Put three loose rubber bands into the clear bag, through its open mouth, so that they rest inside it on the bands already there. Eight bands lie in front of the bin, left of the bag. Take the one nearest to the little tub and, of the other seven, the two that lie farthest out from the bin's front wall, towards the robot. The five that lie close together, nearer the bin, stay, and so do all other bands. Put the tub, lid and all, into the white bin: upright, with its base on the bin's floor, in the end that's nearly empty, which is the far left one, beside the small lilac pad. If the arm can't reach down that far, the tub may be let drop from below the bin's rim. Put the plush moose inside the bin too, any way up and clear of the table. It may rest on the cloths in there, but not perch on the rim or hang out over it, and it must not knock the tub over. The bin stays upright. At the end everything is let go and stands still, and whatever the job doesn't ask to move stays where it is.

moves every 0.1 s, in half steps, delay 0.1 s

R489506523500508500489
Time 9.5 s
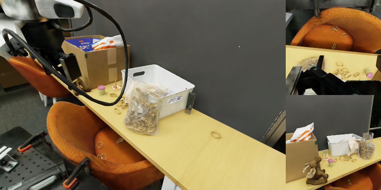C533 R451554338496597525415483550088e374461237

R480510546501516498489
R468516571503526497492
R460522585503532497500
R457526588504534500500
R457528588504536500500
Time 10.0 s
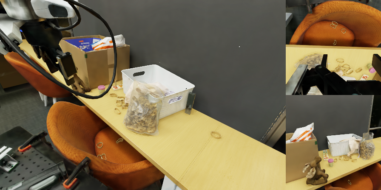C533 R447555347501597526421485559077e374459240

R458526589504536500500
R458526589504536500500
R471520564504526501500
R472518566504528501500
R473516573504530500500
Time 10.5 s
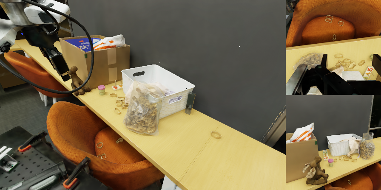C533 R439560362507596527433485572078e376457249

R468516586504534500500
R475512568503526499500
R481516570503526499500
R486516574501530498500
R482518583501534496500
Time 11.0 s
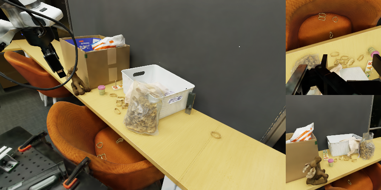C533 R431562375512595528445483582078e377455258

R489514567501526498500
R485516571501526498500
R485516576501530498500
R481518587503534497500
R485516571503526499500
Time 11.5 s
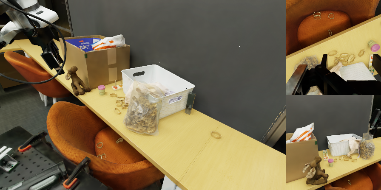C533 R426565387518595526460483590078e379454269

R484518573503526499500
R484516580503528499500
R477518590503532497500
R483514571503526499500
R482516573502528501500
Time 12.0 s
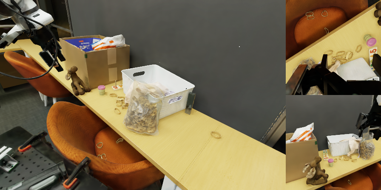C533 R421568399524594525473481594078e384454279

R483516575500530500500
R477518586500534500500
R481516570500526500500
R479518575502526501500
R475520580500530500500
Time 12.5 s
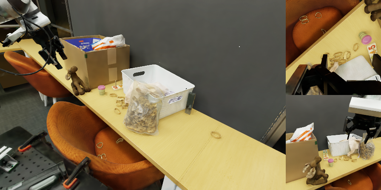C533 R415571412529593523490480597078e393458292

R467520588501534498500
R473516573500526500500
R474520576500528500500
R479520580501530498500
R475522591501534496500
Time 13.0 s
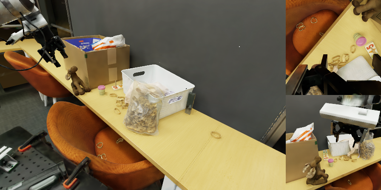C533 R409573423532593519504479598078e400463303

R481520574501526496500
R478522577501526496500
R479524580501530496500
R476522589501534496500
R480520574501526496500
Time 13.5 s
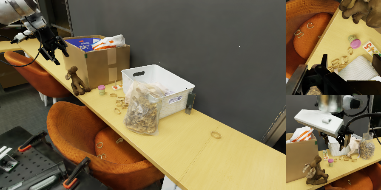C533 R402576437536592514521477595078e401473318

R478524577501528496500
R481524581501530496500
R480524584501532496500
R481522574501526496500
R491534561501522496500
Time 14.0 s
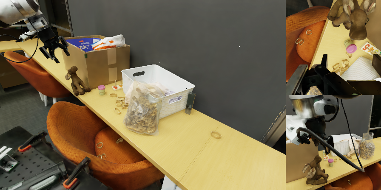C533 R397579450539592509536475590078e397484331

R502538548500516496500
R513540537500514496500
R514536531499512497500
R514528525499510497500
R510522519500510496500
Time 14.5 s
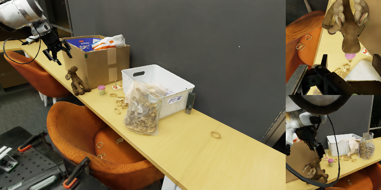C533 R396586457540591506543475587078e394495338

R509518516500508496500
R507518516500508496500
R507518514500508496500
R508516512500508496500
R508512507500506496500
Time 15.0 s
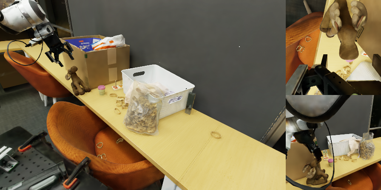C533 R396589460540591506545475586078e393500341

R507508505
R507504503
R508502501
R507502498
R507502498
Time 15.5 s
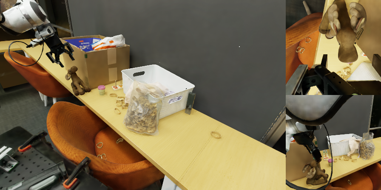C533 R396590460540591505546475585078e393502342

R504502500
hold
hold
hold
hold
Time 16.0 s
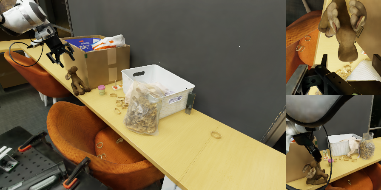C533 R397590460542591504547474585078e392503342

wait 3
R509522499500498500500
R517544500500496500500
R523564502
R526576506501492503500
R517556507503492503500
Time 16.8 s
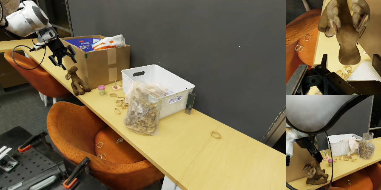C533 R400595460543590504546474585078e392505343

R509534504503494503500
R502512501503494503500
R500500500501494503500
R498498499501496503500
hold
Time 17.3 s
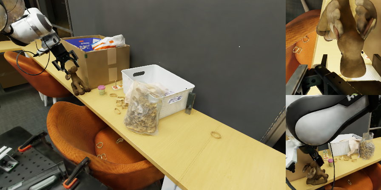C533 R401601461543590504546474585078e393507344

hold
hold
R502498494499496502460
R500498494499496502460
R500496496499498502460
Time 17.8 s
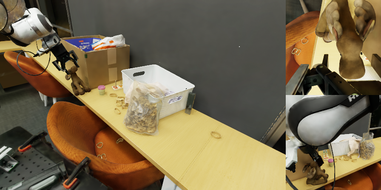C533 R402601462542590506545474585069e393507344

R498498495499498502460
R496498499499500502460
R496500499499500502468
R497502501500500500479
R498504499500500500480
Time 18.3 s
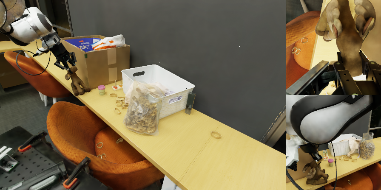C533 R402601461542591506544474586032e394505343

R498502499500500500480
R498502499500500500480
R498504499
R498502499
R498502499
R498502499
R495478490
R494454478
R504414458499494497490
R516380444501490496490
R542364426500480494490
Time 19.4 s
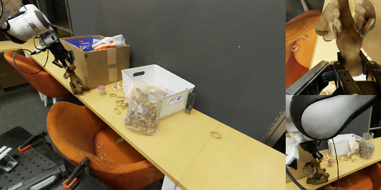C533 R401596459543590507542474587032e394500340

R562362413500472489490
R581370405501466487490
R590378402500462485490
R605388414500458483490
R614392429501456481490
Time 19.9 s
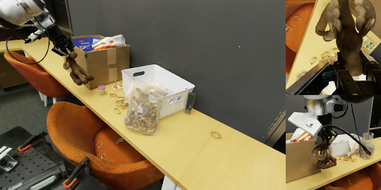C533 R413573447546587516523471593032e399478324

R611412453502460484490
R606430475502464484490
R599444494504468484490
R571458506503476488490
R570464519503478488490
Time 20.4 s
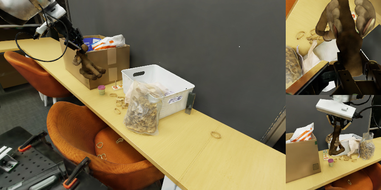C533 R433561439548584527499470595032e402467310

R574466529503478488490
R588466539504476489490
R576468536504482491490
R580472542504482491490
R583476552504480489490
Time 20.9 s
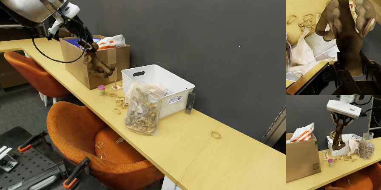C533 R446558440547582533486470594032e405466308

R592476562504478489490
R580478559504482489490
R585480563504482489490
R589478568504480489490
R599476571504478489490
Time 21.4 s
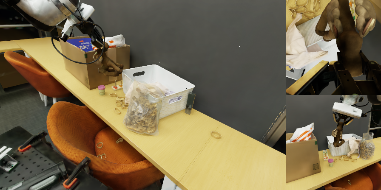C533 R458557444547580539474471592032e410469309

R586478564504482491490
R588480565504482491490
R590480566504482491490
R597480570506480491490
R583482563505484493490
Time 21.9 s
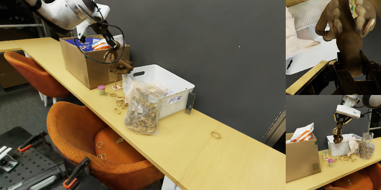C533 R473556449546577544461472588032e416473312

R585482563505484493490
R588482565505482493490
R596480568505480493490
R581482562504484495490
R587486562505482493490
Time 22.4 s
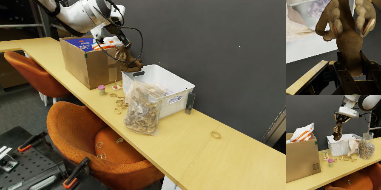C533 R487555455544575550451474583032e424480316

R591490564505482493490
R598490567507480494490
R584492559506484496490
R585508557506484496490
R588524556507484494490
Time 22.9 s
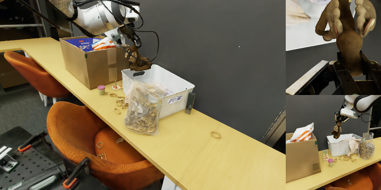C533 R500555461541573555441476577032e432490319

R594536556507484494490
R578530548506488496490
R567544544506492496490
R556558537505496498490
R551572535505496498490
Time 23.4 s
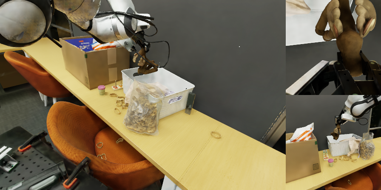C533 R511562466538572558434477571032e438504323

R541558531505498498490
R533564530505498498490
R528568528
R525572525
R524564522
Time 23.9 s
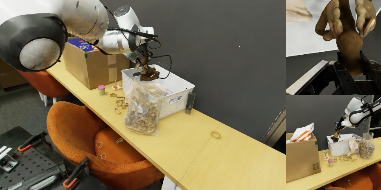C533 R515576468536572560432476569032e440516327

R522556520504502495490
R523546518502502494490
R522536515502502494490
R522528515502502494490
R521524513502502494490
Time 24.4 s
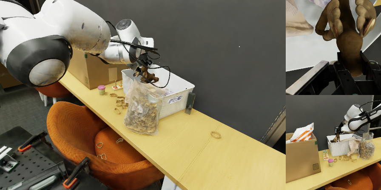C533 R515587469535572560432475569032e440524329

R521520513502502494490
R519518512502502494490
R519518512502504494490
R517518511502504494490
R517514511502502494490
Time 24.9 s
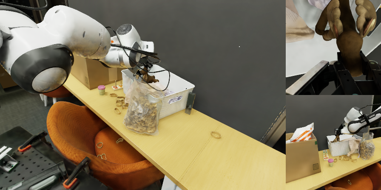C533 R516592470535571561432475569032e440529330

R516508508
R516504508
R516500508
R516498508
R514500508
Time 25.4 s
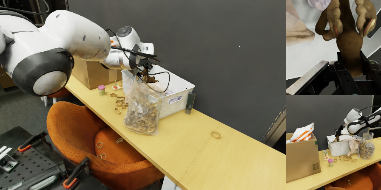C533 R516593470535571561432475569032e439531330

R514500508
R515498506
R517488505
R519480501
R518478498
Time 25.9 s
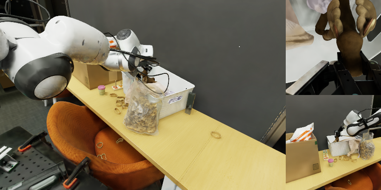C533 R516595471536570561431476569032e438534332

R512484498
R505492498
hold
R496504499
R496504499
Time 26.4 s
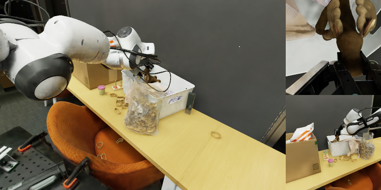C533 R518593471538570561432476569032e438535332

R496504499
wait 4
R498500499499500502540
R498500499499500502540
R498500499499500502540
R498500499500500500536
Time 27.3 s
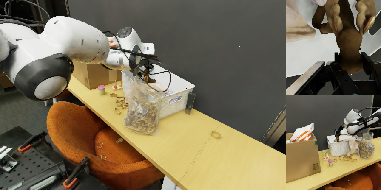C533 R518593471538570561432476569046e438535332

R498500499500500500527
R498500499500500500517
R498500499500500500507
hold
hold
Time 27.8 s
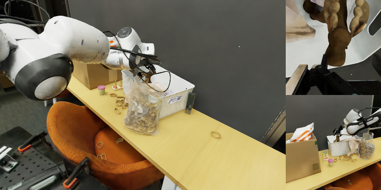C533 R518593471537570561432476569077e438535332

hold
hold
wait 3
R494478487
R489458474
R465436458496500500500
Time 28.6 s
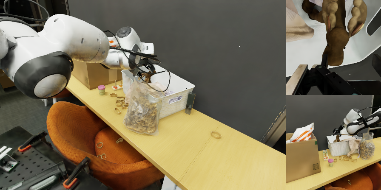C533 R517592471537569562432476569077e438531331

R443420443491498501500
R417438444486496503500
R398466449481492503500
R388492456479490505500
R387504466480490503500
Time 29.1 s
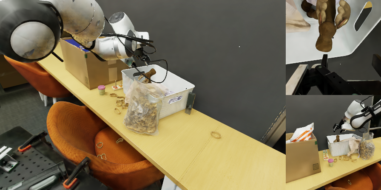C533 R507580466535572560430478568077e438510326

R389506471480490503500
R390502478480492501500
R391500483480492501500
R392500485481492499500
R395502489481490499500
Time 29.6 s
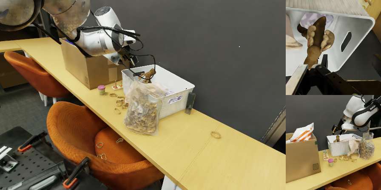C533 R488583462529579553426484565077e433497324

R399508490481490499500
R400514491481490499500
R399518495483490500500
R403528496485490500500
R406534499485490500500
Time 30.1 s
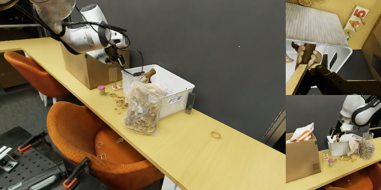C533 R470587458525586545421491561077e427492324

R410538499486490499500
R416546501487492499500
R419550503488492497500
R426554503488492497500
R431560507488492497500
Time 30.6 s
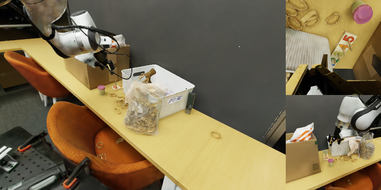C533 R455598455521590538418495557077e423491326

R433564512490492498500
R437564518493492497500
R452548524494494498500
R467544530497494497500
R480538535
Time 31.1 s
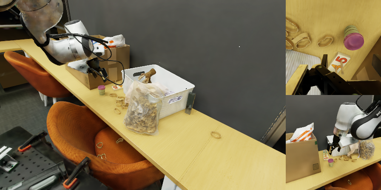C533 R444609451519593532416498554077e421493329

R486536540
R489532545
R488528551
R489522554505498498500
R489520554505498498500
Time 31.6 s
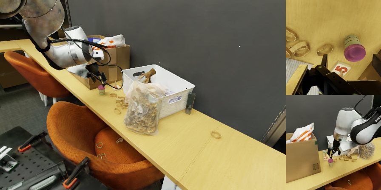C533 R443616450519594529415500553077e420496331

R489518554505496498500
R488520553505496498500
R488518551505496498500
R489512549506496496500
R490506548506496496500
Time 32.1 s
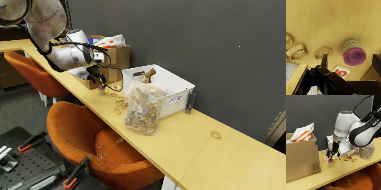C533 R443619451518594529415500553077e421499333

R490502548506496496500
R490500548506496496500
R491500546506496496500
R494498543505498498500
R501492535
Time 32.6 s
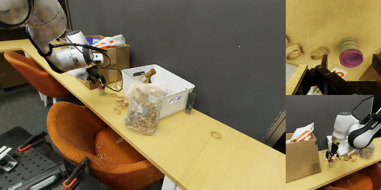C533 R441621453518594529414500552077e420501334

R509486527
R510484517
R509488506
R503494499
R498498495
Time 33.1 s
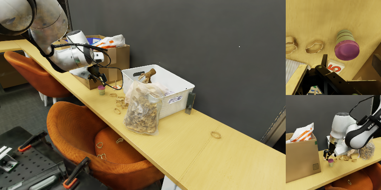C533 R442620458519593532415500552077e420504336

R497500492
R496500494
R496500494
R496498494
R498498495
R498498495
R500500496
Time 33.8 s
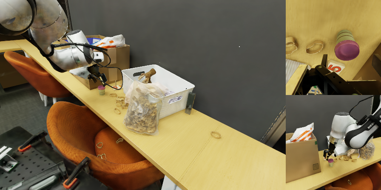C533 R442620458519593531415500552077e420504336

R500500496
R505526504
R509554514
R511552515
R512540518
R513522522
R513506522
R511502521
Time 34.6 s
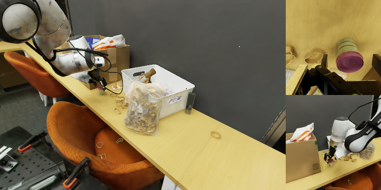C533 R442627457518594530415500553077e420508337

R510502519
R507504516
R502506512
R499504508501496498460
R498502506501496498460
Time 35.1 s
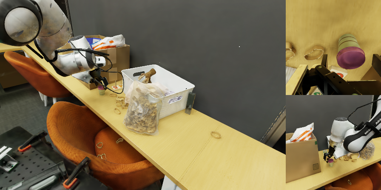C533 R443627459519593531415500553076e420510338

R499500502501498498460
R500498500502500501460
R501498498500500500463
R500498496499500502470
R499498497499500502470
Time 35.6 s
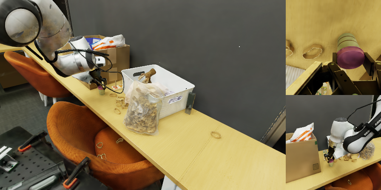C533 R443627460520593531415500552047e420511338

R499498497499500502470
hold
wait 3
R508472497500502500490
R516446498500504500490
R529404497500508500490
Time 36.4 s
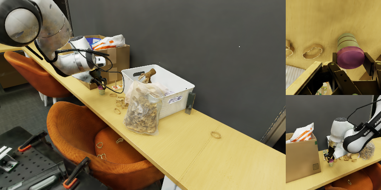C533 R443626460519593532415500552047e420510338

R537370493498510499490
R543348489496512500490
R543342483496512500490
R550346481496512500490
R559356480496514500490
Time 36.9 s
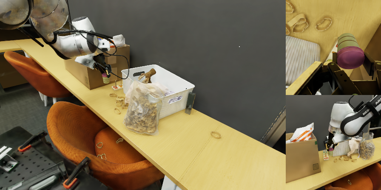C533 R452602462521592532418499558047e420500334

R578372483496518500490
R593384487496520500490
R598420491496520500490
R598450496497520501490
R596472501497520501490
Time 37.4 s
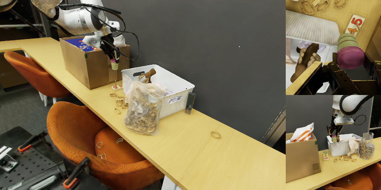C533 R468579460525593529425499566047e421494329

R572492507498516499490
R574508510498514499490
R579518512498516499490
R591522510498518499490
R575518512500514500490
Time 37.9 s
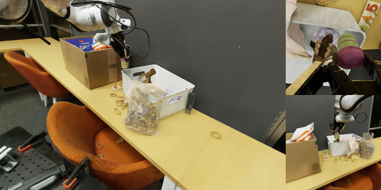C533 R483577459527593525432500574047e424500331

R563538514500512500490
R555558513500512500490
R547562512498510499490
R535576509499508497490
R522584511499506497490
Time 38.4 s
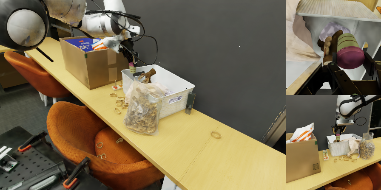C533 R493584459528593524437499578047e427511334

R511574511
R507576514
R506574513
R506570511504504495490
R506550511504504495490
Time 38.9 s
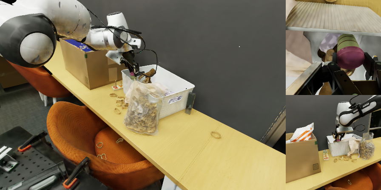C533 R495601459528594522438500578047e428521337

R507540509501504496490
R507532509501506496490
R507530509501506496490
R505530509501504496490
R505528509501504496490
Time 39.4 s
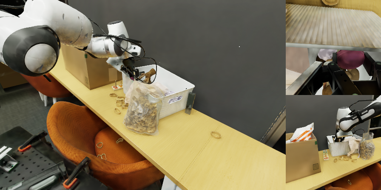C533 R496609460528593522438500578047e428527338

R505524509501504496490
R505520509503504497490
R505520509503504497490
R505520509501504496490
R506514507502504494490
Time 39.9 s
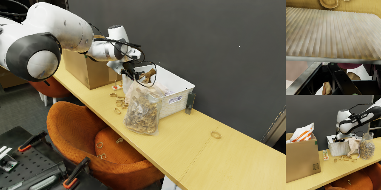C533 R495613460527593523438499578047e428530338

R503510508502504494490e494518504
R503504508
R504500506
R505500504
R505500504
R505502504
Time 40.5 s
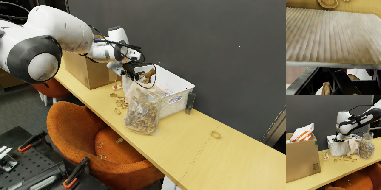C533 R495614460528593523438499578047e428532339

R506502502
R506502502
R504502500
hold
hold
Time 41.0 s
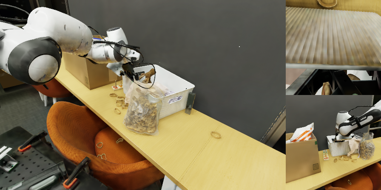C533 R496615461530593523439500579047e427533339

hold
hold
hold
R498498499499500502523
R498498499499500502523
R498500499499500502523
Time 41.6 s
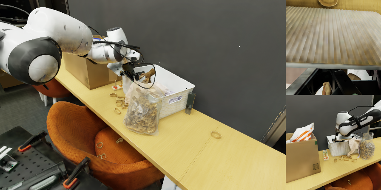C533 R496614461530592523439500580051e427533339

R498502499499498502515
R497504497499498502506
R497504497
R497504497
R497504497
R496502499
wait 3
R498472499
R503446499
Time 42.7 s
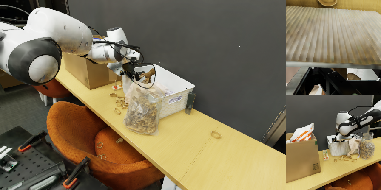C533 R496614461530592523439500579070e427533339

R504398500
R505362498
R483344489495490502493
R462342483491480505493
R432384471489468506494
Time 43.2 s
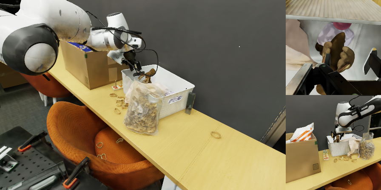C533 R497595463531592526437499577065e427524338

R414422462486460507500
R424462457486468507500
R420490451486464507500
R415504449487460506500
R434506459491468505500
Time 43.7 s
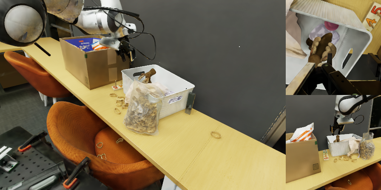C533 R484582461522594526421502561063e427507333

R434520459491466505500
R434532461491462505500
R449528467494470504500
R457542472496470505500
R462554476496470505500
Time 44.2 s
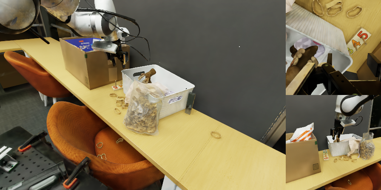C533 R472588457514596524409503541063e427500330

R463564479496468505500e504496495
R469576486499472504500e505510504
R478586491499474504500
R487592495499476504500
R496574499499484502500
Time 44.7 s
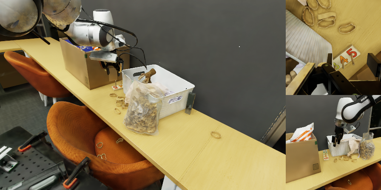C533 R464601453507597522402502522063e429502329

R500574504501484503500
R502576507501484503500
R503580510502482501500
R506570513502486501500
R510564519503492499500
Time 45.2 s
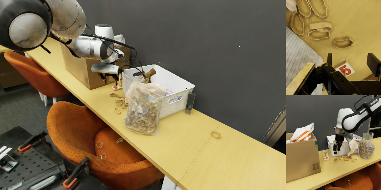C533 R461617451502598520400500509063e430509332

R515554523503494499500
R515546527
R515538527
R513532527
R514528525
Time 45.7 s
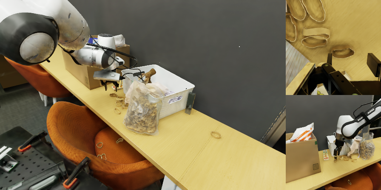C533 R460627452499598519400498505063e431516334

R516524524504498495500
R517522522504498495500
R518522520504498495500
R518522520
R516518519
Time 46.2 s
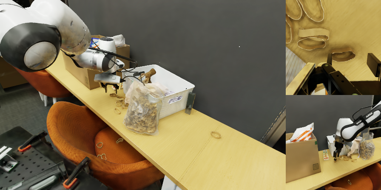C533 R460631453498598520400498503063e431520335

R516512519502502494500
R515506517502502494500
R515502517502502494500
R516502513502502494500
R516502513502502494500
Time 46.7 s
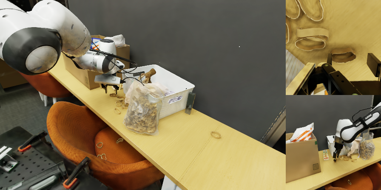C533 R460632454498598520400498503063e431522335

R515504510
R512504507
R507504505
R504502501
hold
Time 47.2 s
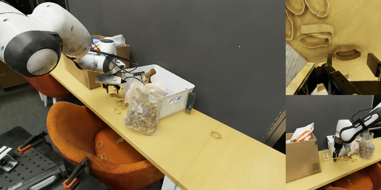C533 R462633455500598521400500503063e430524336

hold
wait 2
R499518502
R500538506
R500536506
R499528508
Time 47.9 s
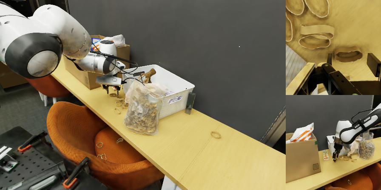C533 R462635455501598521400500504063e430525336

R500514506
R502502507
R502498505
hold
hold
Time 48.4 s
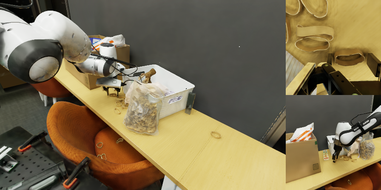C533 R462637456501598521400500504063e430528337

hold
R499502497498500499463
R499502497498500499463
R499500497500500500466
R499500497499500502477
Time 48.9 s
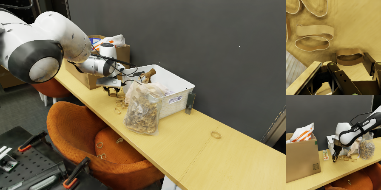C533 R462638457501598521400500504048e429529337

R501500498499500502479
R501500498499500502479
R501500498499500502479
R499500497
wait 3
R498472493
R499446487
R502402473497504501490
R503368454495506502490
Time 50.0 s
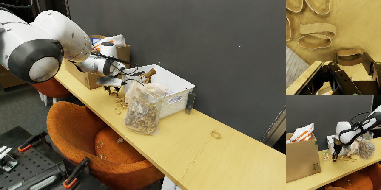C533 R463635457501598522400500505047e430526337

R502346434492512503490
R502338419490518505490
R500340408487520506490
R500346403487522506490
R501352399487524506490
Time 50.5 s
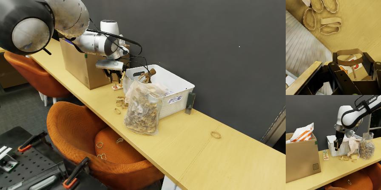C533 R468608451503598519401500513047e431508330

R504358396487524506490e471368431
R515368390487524506490e471378431
R528376384487526506490
R539400384490524505490
R545422387490524503490
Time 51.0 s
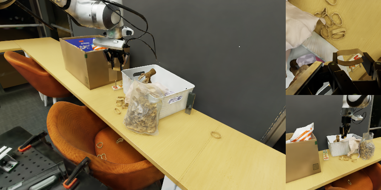C533 R474581437502599512404499527047e429489321

R544448393492520503490
R541462400492518503490
R526476422494514504490
R527484425495514502490
R532486424497512503490
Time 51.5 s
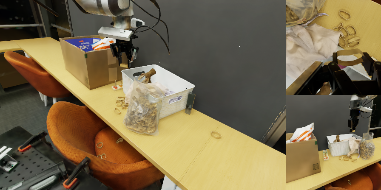C533 R485571422502600507407499538047e429482313

R525490432497510503490
R531490426497510503490
R537492422497510503490
R528494434497508503490
R532494429497508503490
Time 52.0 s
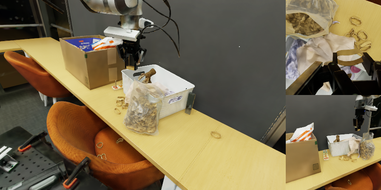C533 R493570413502600505410500544047e430480309

R536496426497508503490
R527496437499504504490
R533496433499504504490
R537498429499506504490
R529496438499504504490
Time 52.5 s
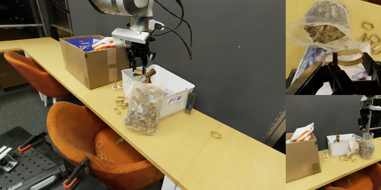C533 R504570401502600502414501551047e432479306

R529512436499504504490
R529528436499504504490
R520528450
R513550462
R510568476
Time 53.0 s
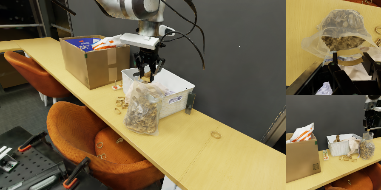C533 R512574391501600498416502555047e435479303

R505564487
R504574491e505510509
R505572493e505512510
R502568494
R498548499
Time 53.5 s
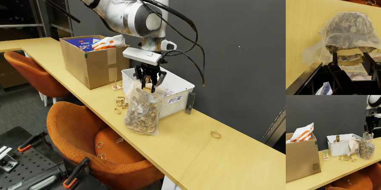C533 R514585388500600498417501555047e437482304

R497540501
R497532501
R498532499
R498530499
R498528499
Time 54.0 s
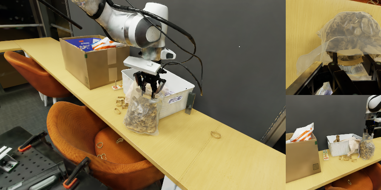C533 R514593388500600498417501555047e439485306

R498526499
R498524499
R498522499
R498520499
R498514499
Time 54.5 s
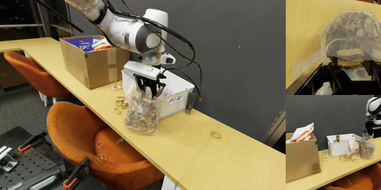C533 R515597387499600499417500555047e440486306

R496510499
R496506499
R496504499
R496504499
R496504499
R496502499
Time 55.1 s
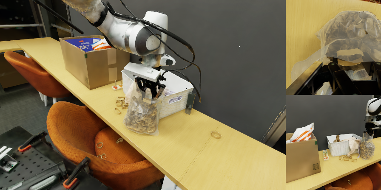C533 R515599388500600499416500555047e440487306

R494498498
R494494498
R495492496
R495492496
R497496497
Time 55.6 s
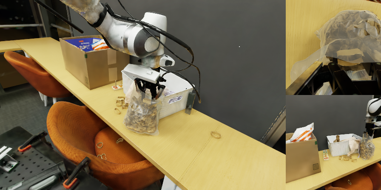C533 R515599388501600500416500554047e440486306

hold
hold
hold
hold
hold
R501502503499502502517
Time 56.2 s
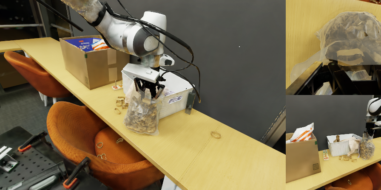C533 R514599387500600500416500554047e439485306

R501502503500502500517
R501502503500502500517
R501502503500502500510
hold
hold
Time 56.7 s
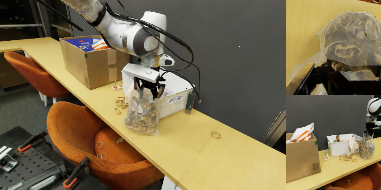C533 R514599387500600500416500554064e439485306

hold
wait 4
R501476503
R501452503
R501410503
R496374499
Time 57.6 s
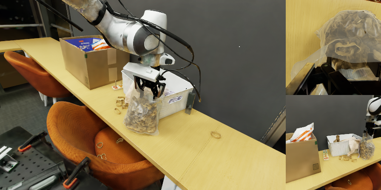C533 R515597388501600501416500555064e438484306

R475354503500502500500
R455350510500506500500
R431386518503510499500
R414424522503514497500
R404458520504514495500
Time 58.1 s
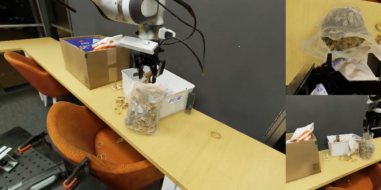C533 R511573392502600503419500558064e432477303

R399490516504516495500
R400506519505516493500
R403514518506518491500
R412530515506516491500
R422544512506516491500
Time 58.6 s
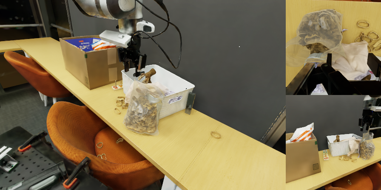C533 R493572400505600507425500567064e424471303

R434552510504514491500
R448564507504512491500
R456572508503510488500
R464578509502510490500
R474586511502508490500
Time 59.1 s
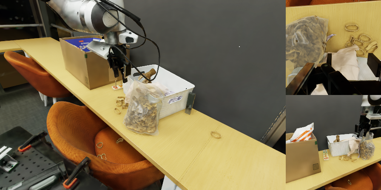C533 R481584405509599510432499574064e421471305

R480590513503506493500
R486592514503506493500
R488594515503506493500e506534545
R487594516501504492500e505538547
R486592518501504492500
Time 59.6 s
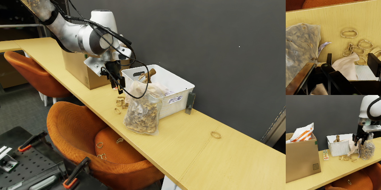C533 R477600407511599511437499577064e422475310

R486592520501504492500
R490592520503504493500
R493586519503504493500
R498564516502502494500
R503554519
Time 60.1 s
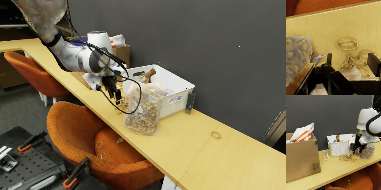C533 R473619410514598512441499581064e423483319

R510544519
R512538518500498494500
R512536518500498494500
R509532516
R507528516
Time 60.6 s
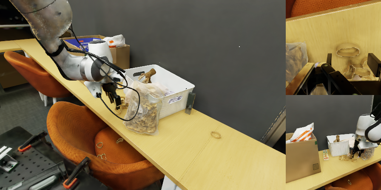C533 R473627411515598512442499581064e424489324

R507524514
R508522512
R508520512
R508520512
R506514511
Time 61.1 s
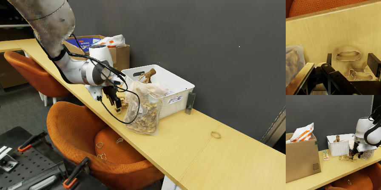C533 R473631412516598512442499581064e425492326

R506510511
R505504509
R505502509
R505502509
R503502508
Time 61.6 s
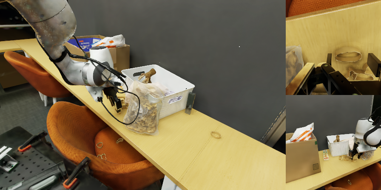C533 R473632413516598512442499581064e425493326

R504502506
R503502503
hold
hold
hold
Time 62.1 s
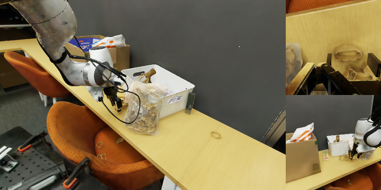C533 R474633414517598512441500581064e426494327

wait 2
R502520501
R505538504
R505536504
R504528506
R504514506
R502502505
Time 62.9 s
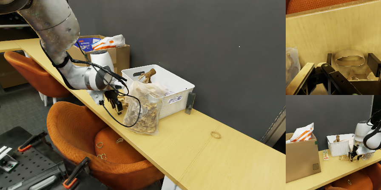C533 R474637413517598512441500581064e427497328

R501498503
hold
hold
hold
R498500499500500500462
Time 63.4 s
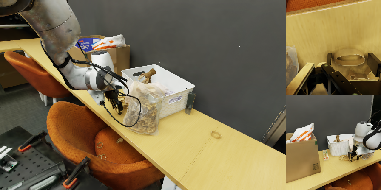C533 R475638414517598513441500581064e427498328

R501500498500500500462
R501500498500500500465
R501500498500500500475
R501500498500500500479
R501500498500500500479
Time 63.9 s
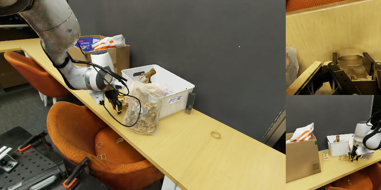C533 R475637414517598513441500581047e427497328

R501500498500500500479
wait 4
R496474494
R493448491
R491402484497496501490
R488368470494494504481
R488342459491490507481
R489330451492484510481
R492328445490482513490
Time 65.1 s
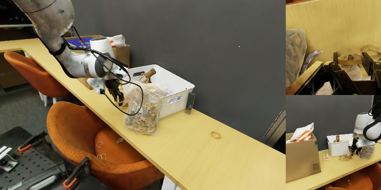C533 R477623415519597513440501580045e425489324

R490334442490480513490
R494340444490478513490
R495344447490478515490
R506356446490476515490
R518364449492476516490
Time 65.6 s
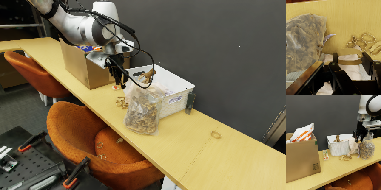C533 R482590407514599508433503574045e421473309

R534388453492474516490
R544410459494476515490
R555440464494476515490
R560462468496476516490
R542480482498480516490
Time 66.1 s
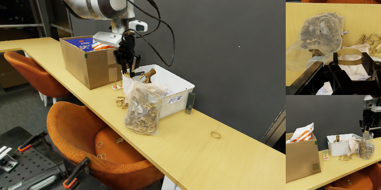C533 R493571396510599503425505566045e420469302

R546492488498482516490
R554500489498482516490e538532517
R543500495499484514490
R549516496499484513490
R549530496499482513490
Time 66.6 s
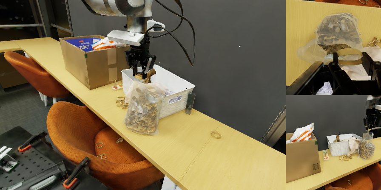C533 R505570390506600500421505561045e426472302

R534528501501484513490
R526548504502486512490
R517564505504488512490
R509556510505490510490
R506562513505492509490
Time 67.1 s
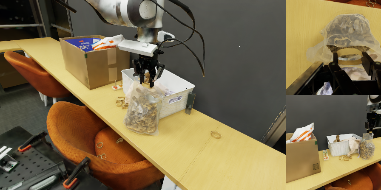C533 R512579386503600497418504557045e431477305

R504560517506492507490
R502558516507494505490
R500542515507494505490
R499536513507494505490
R497528512505494504490
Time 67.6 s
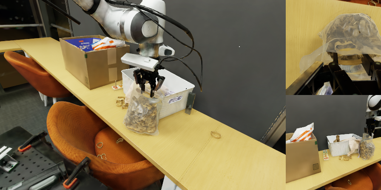C533 R513590387502600497418503557045e435482307

R498526510505492504490
R498524510505492504490
R498522510506492502490
R498520510506494502490
R497520507506494502490
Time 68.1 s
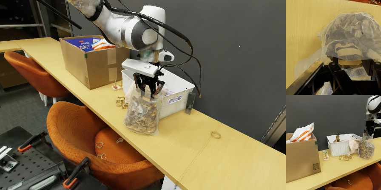C533 R514595387501600498418502557045e436484308

R495520507505494504490
R495518507505494504490
R493510506505494504490
R495504507505492504490
R495500507505492504490
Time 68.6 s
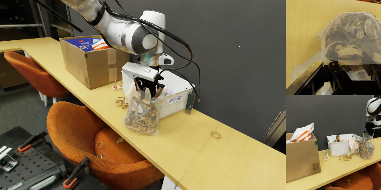C533 R514598387501600498418502557045e437485309

R495500507505494504490
R495500507505494504490
R495500507506494502490
R493500508503496503490
R491500505
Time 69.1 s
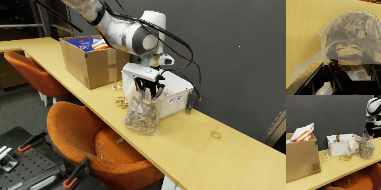C533 R514598387501600499416502555045e437485308

R491500505
R495500502
hold
hold
hold
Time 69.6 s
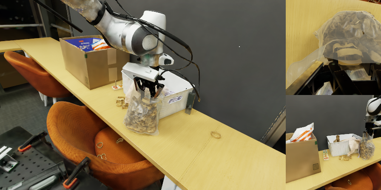C533 R514598388500600500416500554045e437485308

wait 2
R499500497500500500516
R499500497500500500516
R499500497500500500516
R499500497500500500509
hold
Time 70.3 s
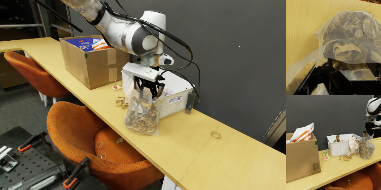C533 R514598388500600500416500554061e437485308

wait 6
R500470500
R500442500
R500396500
R498360499
R488348515500510500500
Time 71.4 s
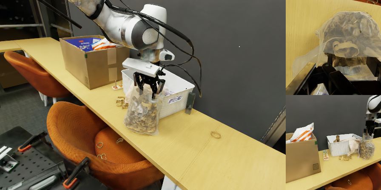C533 R513591388500600500416500554061e436482307

R476352527501520498500
R458400548501534496500
R445444562502546494500
R453480553500540496500
R453498554500542496500
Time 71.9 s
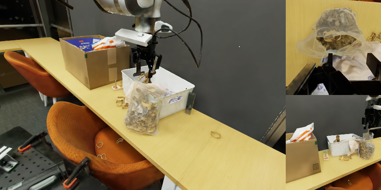C533 R507570395501600503424499565061e429476305

R455502555500548494500
R469502541500540494500
R466508549501542492500
R463514554502544490500
R470516548500540489500
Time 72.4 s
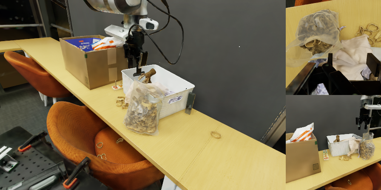C533 R497569403502600503438499579061e426476308

R469530552500538489500
R471544553500538489500
R469554557500540489500
R472568554498536488500
R476576551498530488500
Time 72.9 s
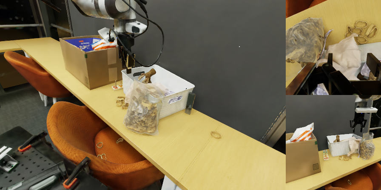C533 R487574413503600504457498590061e423477313

R479582548499526487500
R492564538501522487500
R495568535500518489500
R496572531500516489500
R494582532498514488500
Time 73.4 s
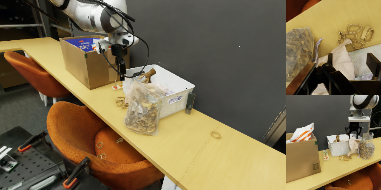C533 R480589421505600503470499595061e422483320

R498568527498512488500
R496572531498510488500
R496574533500510489500
R497582535500510489500
R500570532500510489500e488548542
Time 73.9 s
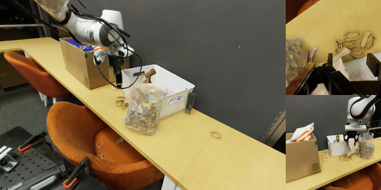C533 R475603424505600502475499597061e423489325

R501574535500510489500e486554546
R500576539500510489500
R496580543501510492500
R496570542501510492500
R502566537503508493500
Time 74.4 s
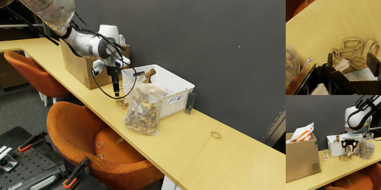C533 R472617427507600501477500597061e422496330

R509558532503508493500
R512550529502506494500
R513544527500506494500
R513536527500506494500
R511530526503506493500
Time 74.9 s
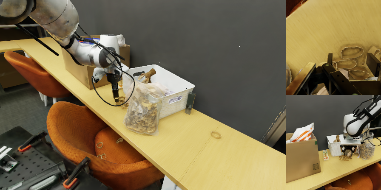C533 R471626428507600501479500598061e423502334

R509528525503506493500
R508526523501506492500
R508526523500504494500
R508524523500504494500
R509520521501504492500
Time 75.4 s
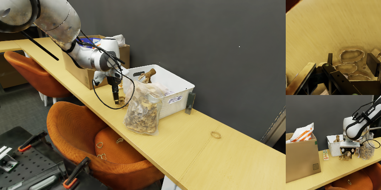C533 R472630429507600501479500598061e423506335

R509514521501504492500
R510510519501504492500
R510506519501504492500
R510506519500504494500
R510506519500504494500
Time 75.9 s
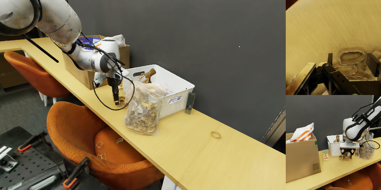C533 R472632430508600501479500598061e423507336

R507506516500504494500
R505506510
R502504505
hold
R503498497
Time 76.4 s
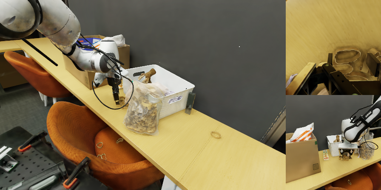C533 R472633432510599502481500598061e422509337

R504496495
R501498496
R500498496
R499498497
R499498497
R499498497
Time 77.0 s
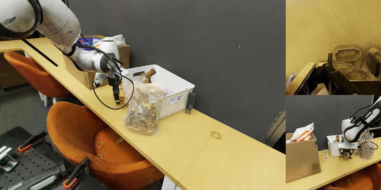C533 R473633432511599502481501598061e422510337

R499498497
R501518498
R503538497
R503538499
R504530501
R504518506
R503506508
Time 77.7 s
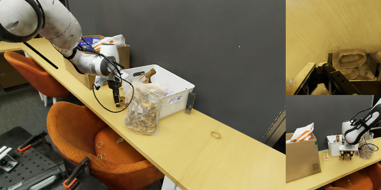C533 R473637431511599501481501598061e422512338

R503502510
R503504508
R502504507
R500506504
R500504504502500501465
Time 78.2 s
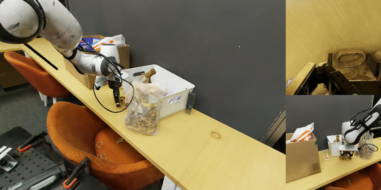C533 R473637432511599501481501598061e422512338

R499502502502500501465
R499500502502500501468
R498500499499500502478
R498500499499500502481
R499500497500500500481
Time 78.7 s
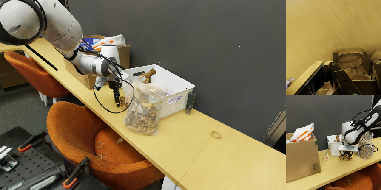C533 R473638432511599502481500598045e423513338

R499500497500500500481
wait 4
R497474497
R493448495
R494402487497492501490
R494366476497488503490
R496342455494478504490
R499334437493470506490
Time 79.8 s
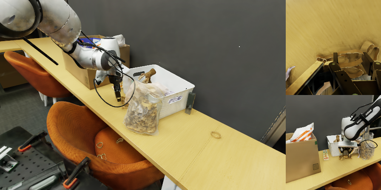C533 R475627434511599504479498598045e422507335

R500334425491466505490
R498340418491462507490
R499346416491460507490
R501350416491460507490
R511358412493458508490
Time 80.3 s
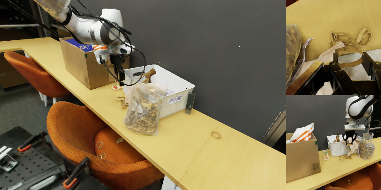C533 R479597427509600504461500592045e422489325

R519366409493456508490
R527390410494458509490
R533412412496460509490
R535438417496464511490
R538456420496466511490
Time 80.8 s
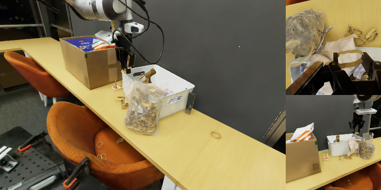C533 R488575413508600502440503580045e422478314

R522472440498474510490
R526482446498474510490
R531488443498474510490
R523490453500478511490
R532490450500478511490
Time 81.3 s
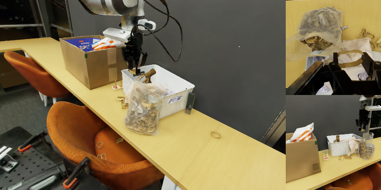C533 R498571402506600500429504570045e425476309

R538490446500476511490
R530490458501478509490
R536502458501478509490
R538514459501478509490
R527516470501482509490e513508501
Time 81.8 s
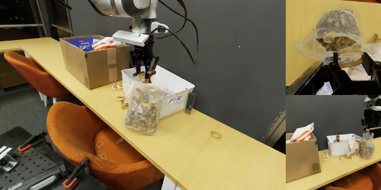C533 R508572393504600499421504561045e428476306

R523540479503486510490
R519560486503488508490
R515554495504490506490
R511562500505492504490
R506562502505494504490
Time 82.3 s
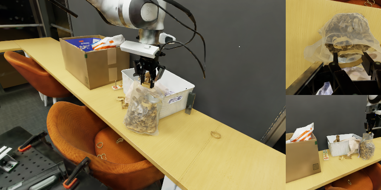C533 R513580388501600498417502556045e431479306

R504560501506496502490
R502542501504496501490
R501536498
R501528498
R501526496
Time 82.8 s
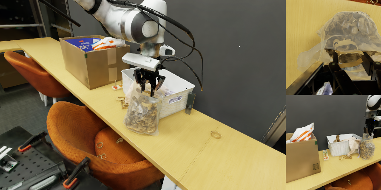C533 R514590388501600498417502556045e434482308

R501524496
R501522496
R501520496
R501520496
R501520496
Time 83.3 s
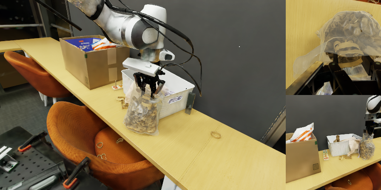C533 R514595388501600499417501556045e435484309

R500516496
R500510496
R500504496
R500500496
R500500496
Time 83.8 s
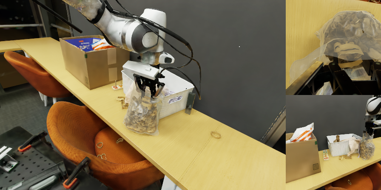C533 R514597388501600499417501556045e436485310

R497500497
R496498499
R494496500
R494494500
R494494500
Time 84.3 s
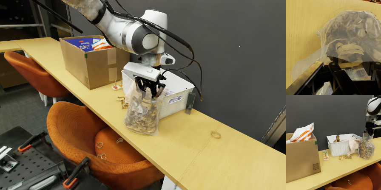C533 R515598387500600500416500554045e436485310

R496494499
R498496499
hold
hold
hold
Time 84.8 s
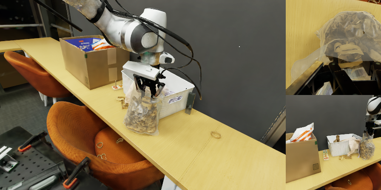C533 R514597387501600500416501554045e435484310

hold
R500502500500500500515
R500500500500500500515
R500500500500500500515
R502500501500500500507
hold
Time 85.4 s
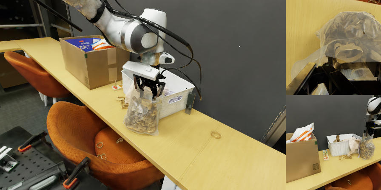C533 R514597387500600500416501554060e435484309

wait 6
R502480501
R502460501
R500426500
R498400499
R496380499
R494372498
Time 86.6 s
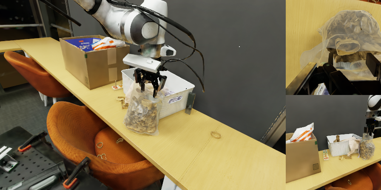C533 R515587388502600500416501554059e433481308

R494388500
R493408502
R495446502
R494476504
R496496505
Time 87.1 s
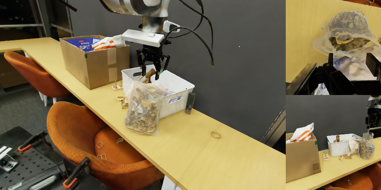C533 R515569387502600501416502555059e429476305

R496502505
R496502505
R496502505
R500502506
R502502505
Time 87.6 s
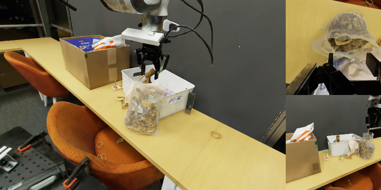C533 R514568387501600500416501554059e429476305

R505502504
R506502502
R504502501
hold
hold
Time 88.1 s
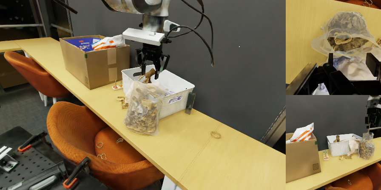C533 R514569388501600500416501554059e430477305

hold
hold
hold
hold
hold
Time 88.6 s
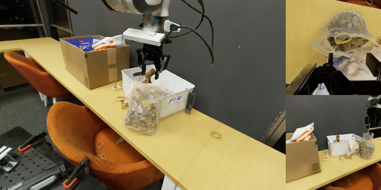C533 R514569388500600500416501554059e430477305

hold
hold
hold
hold
hold
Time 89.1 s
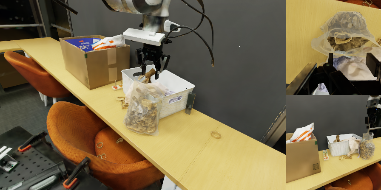C533 R514569388500600500416500554059e430477305

hold
hold
hold
hold
hold
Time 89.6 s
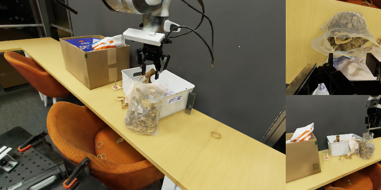C533 R514569388500600500416500554059e430477305

done
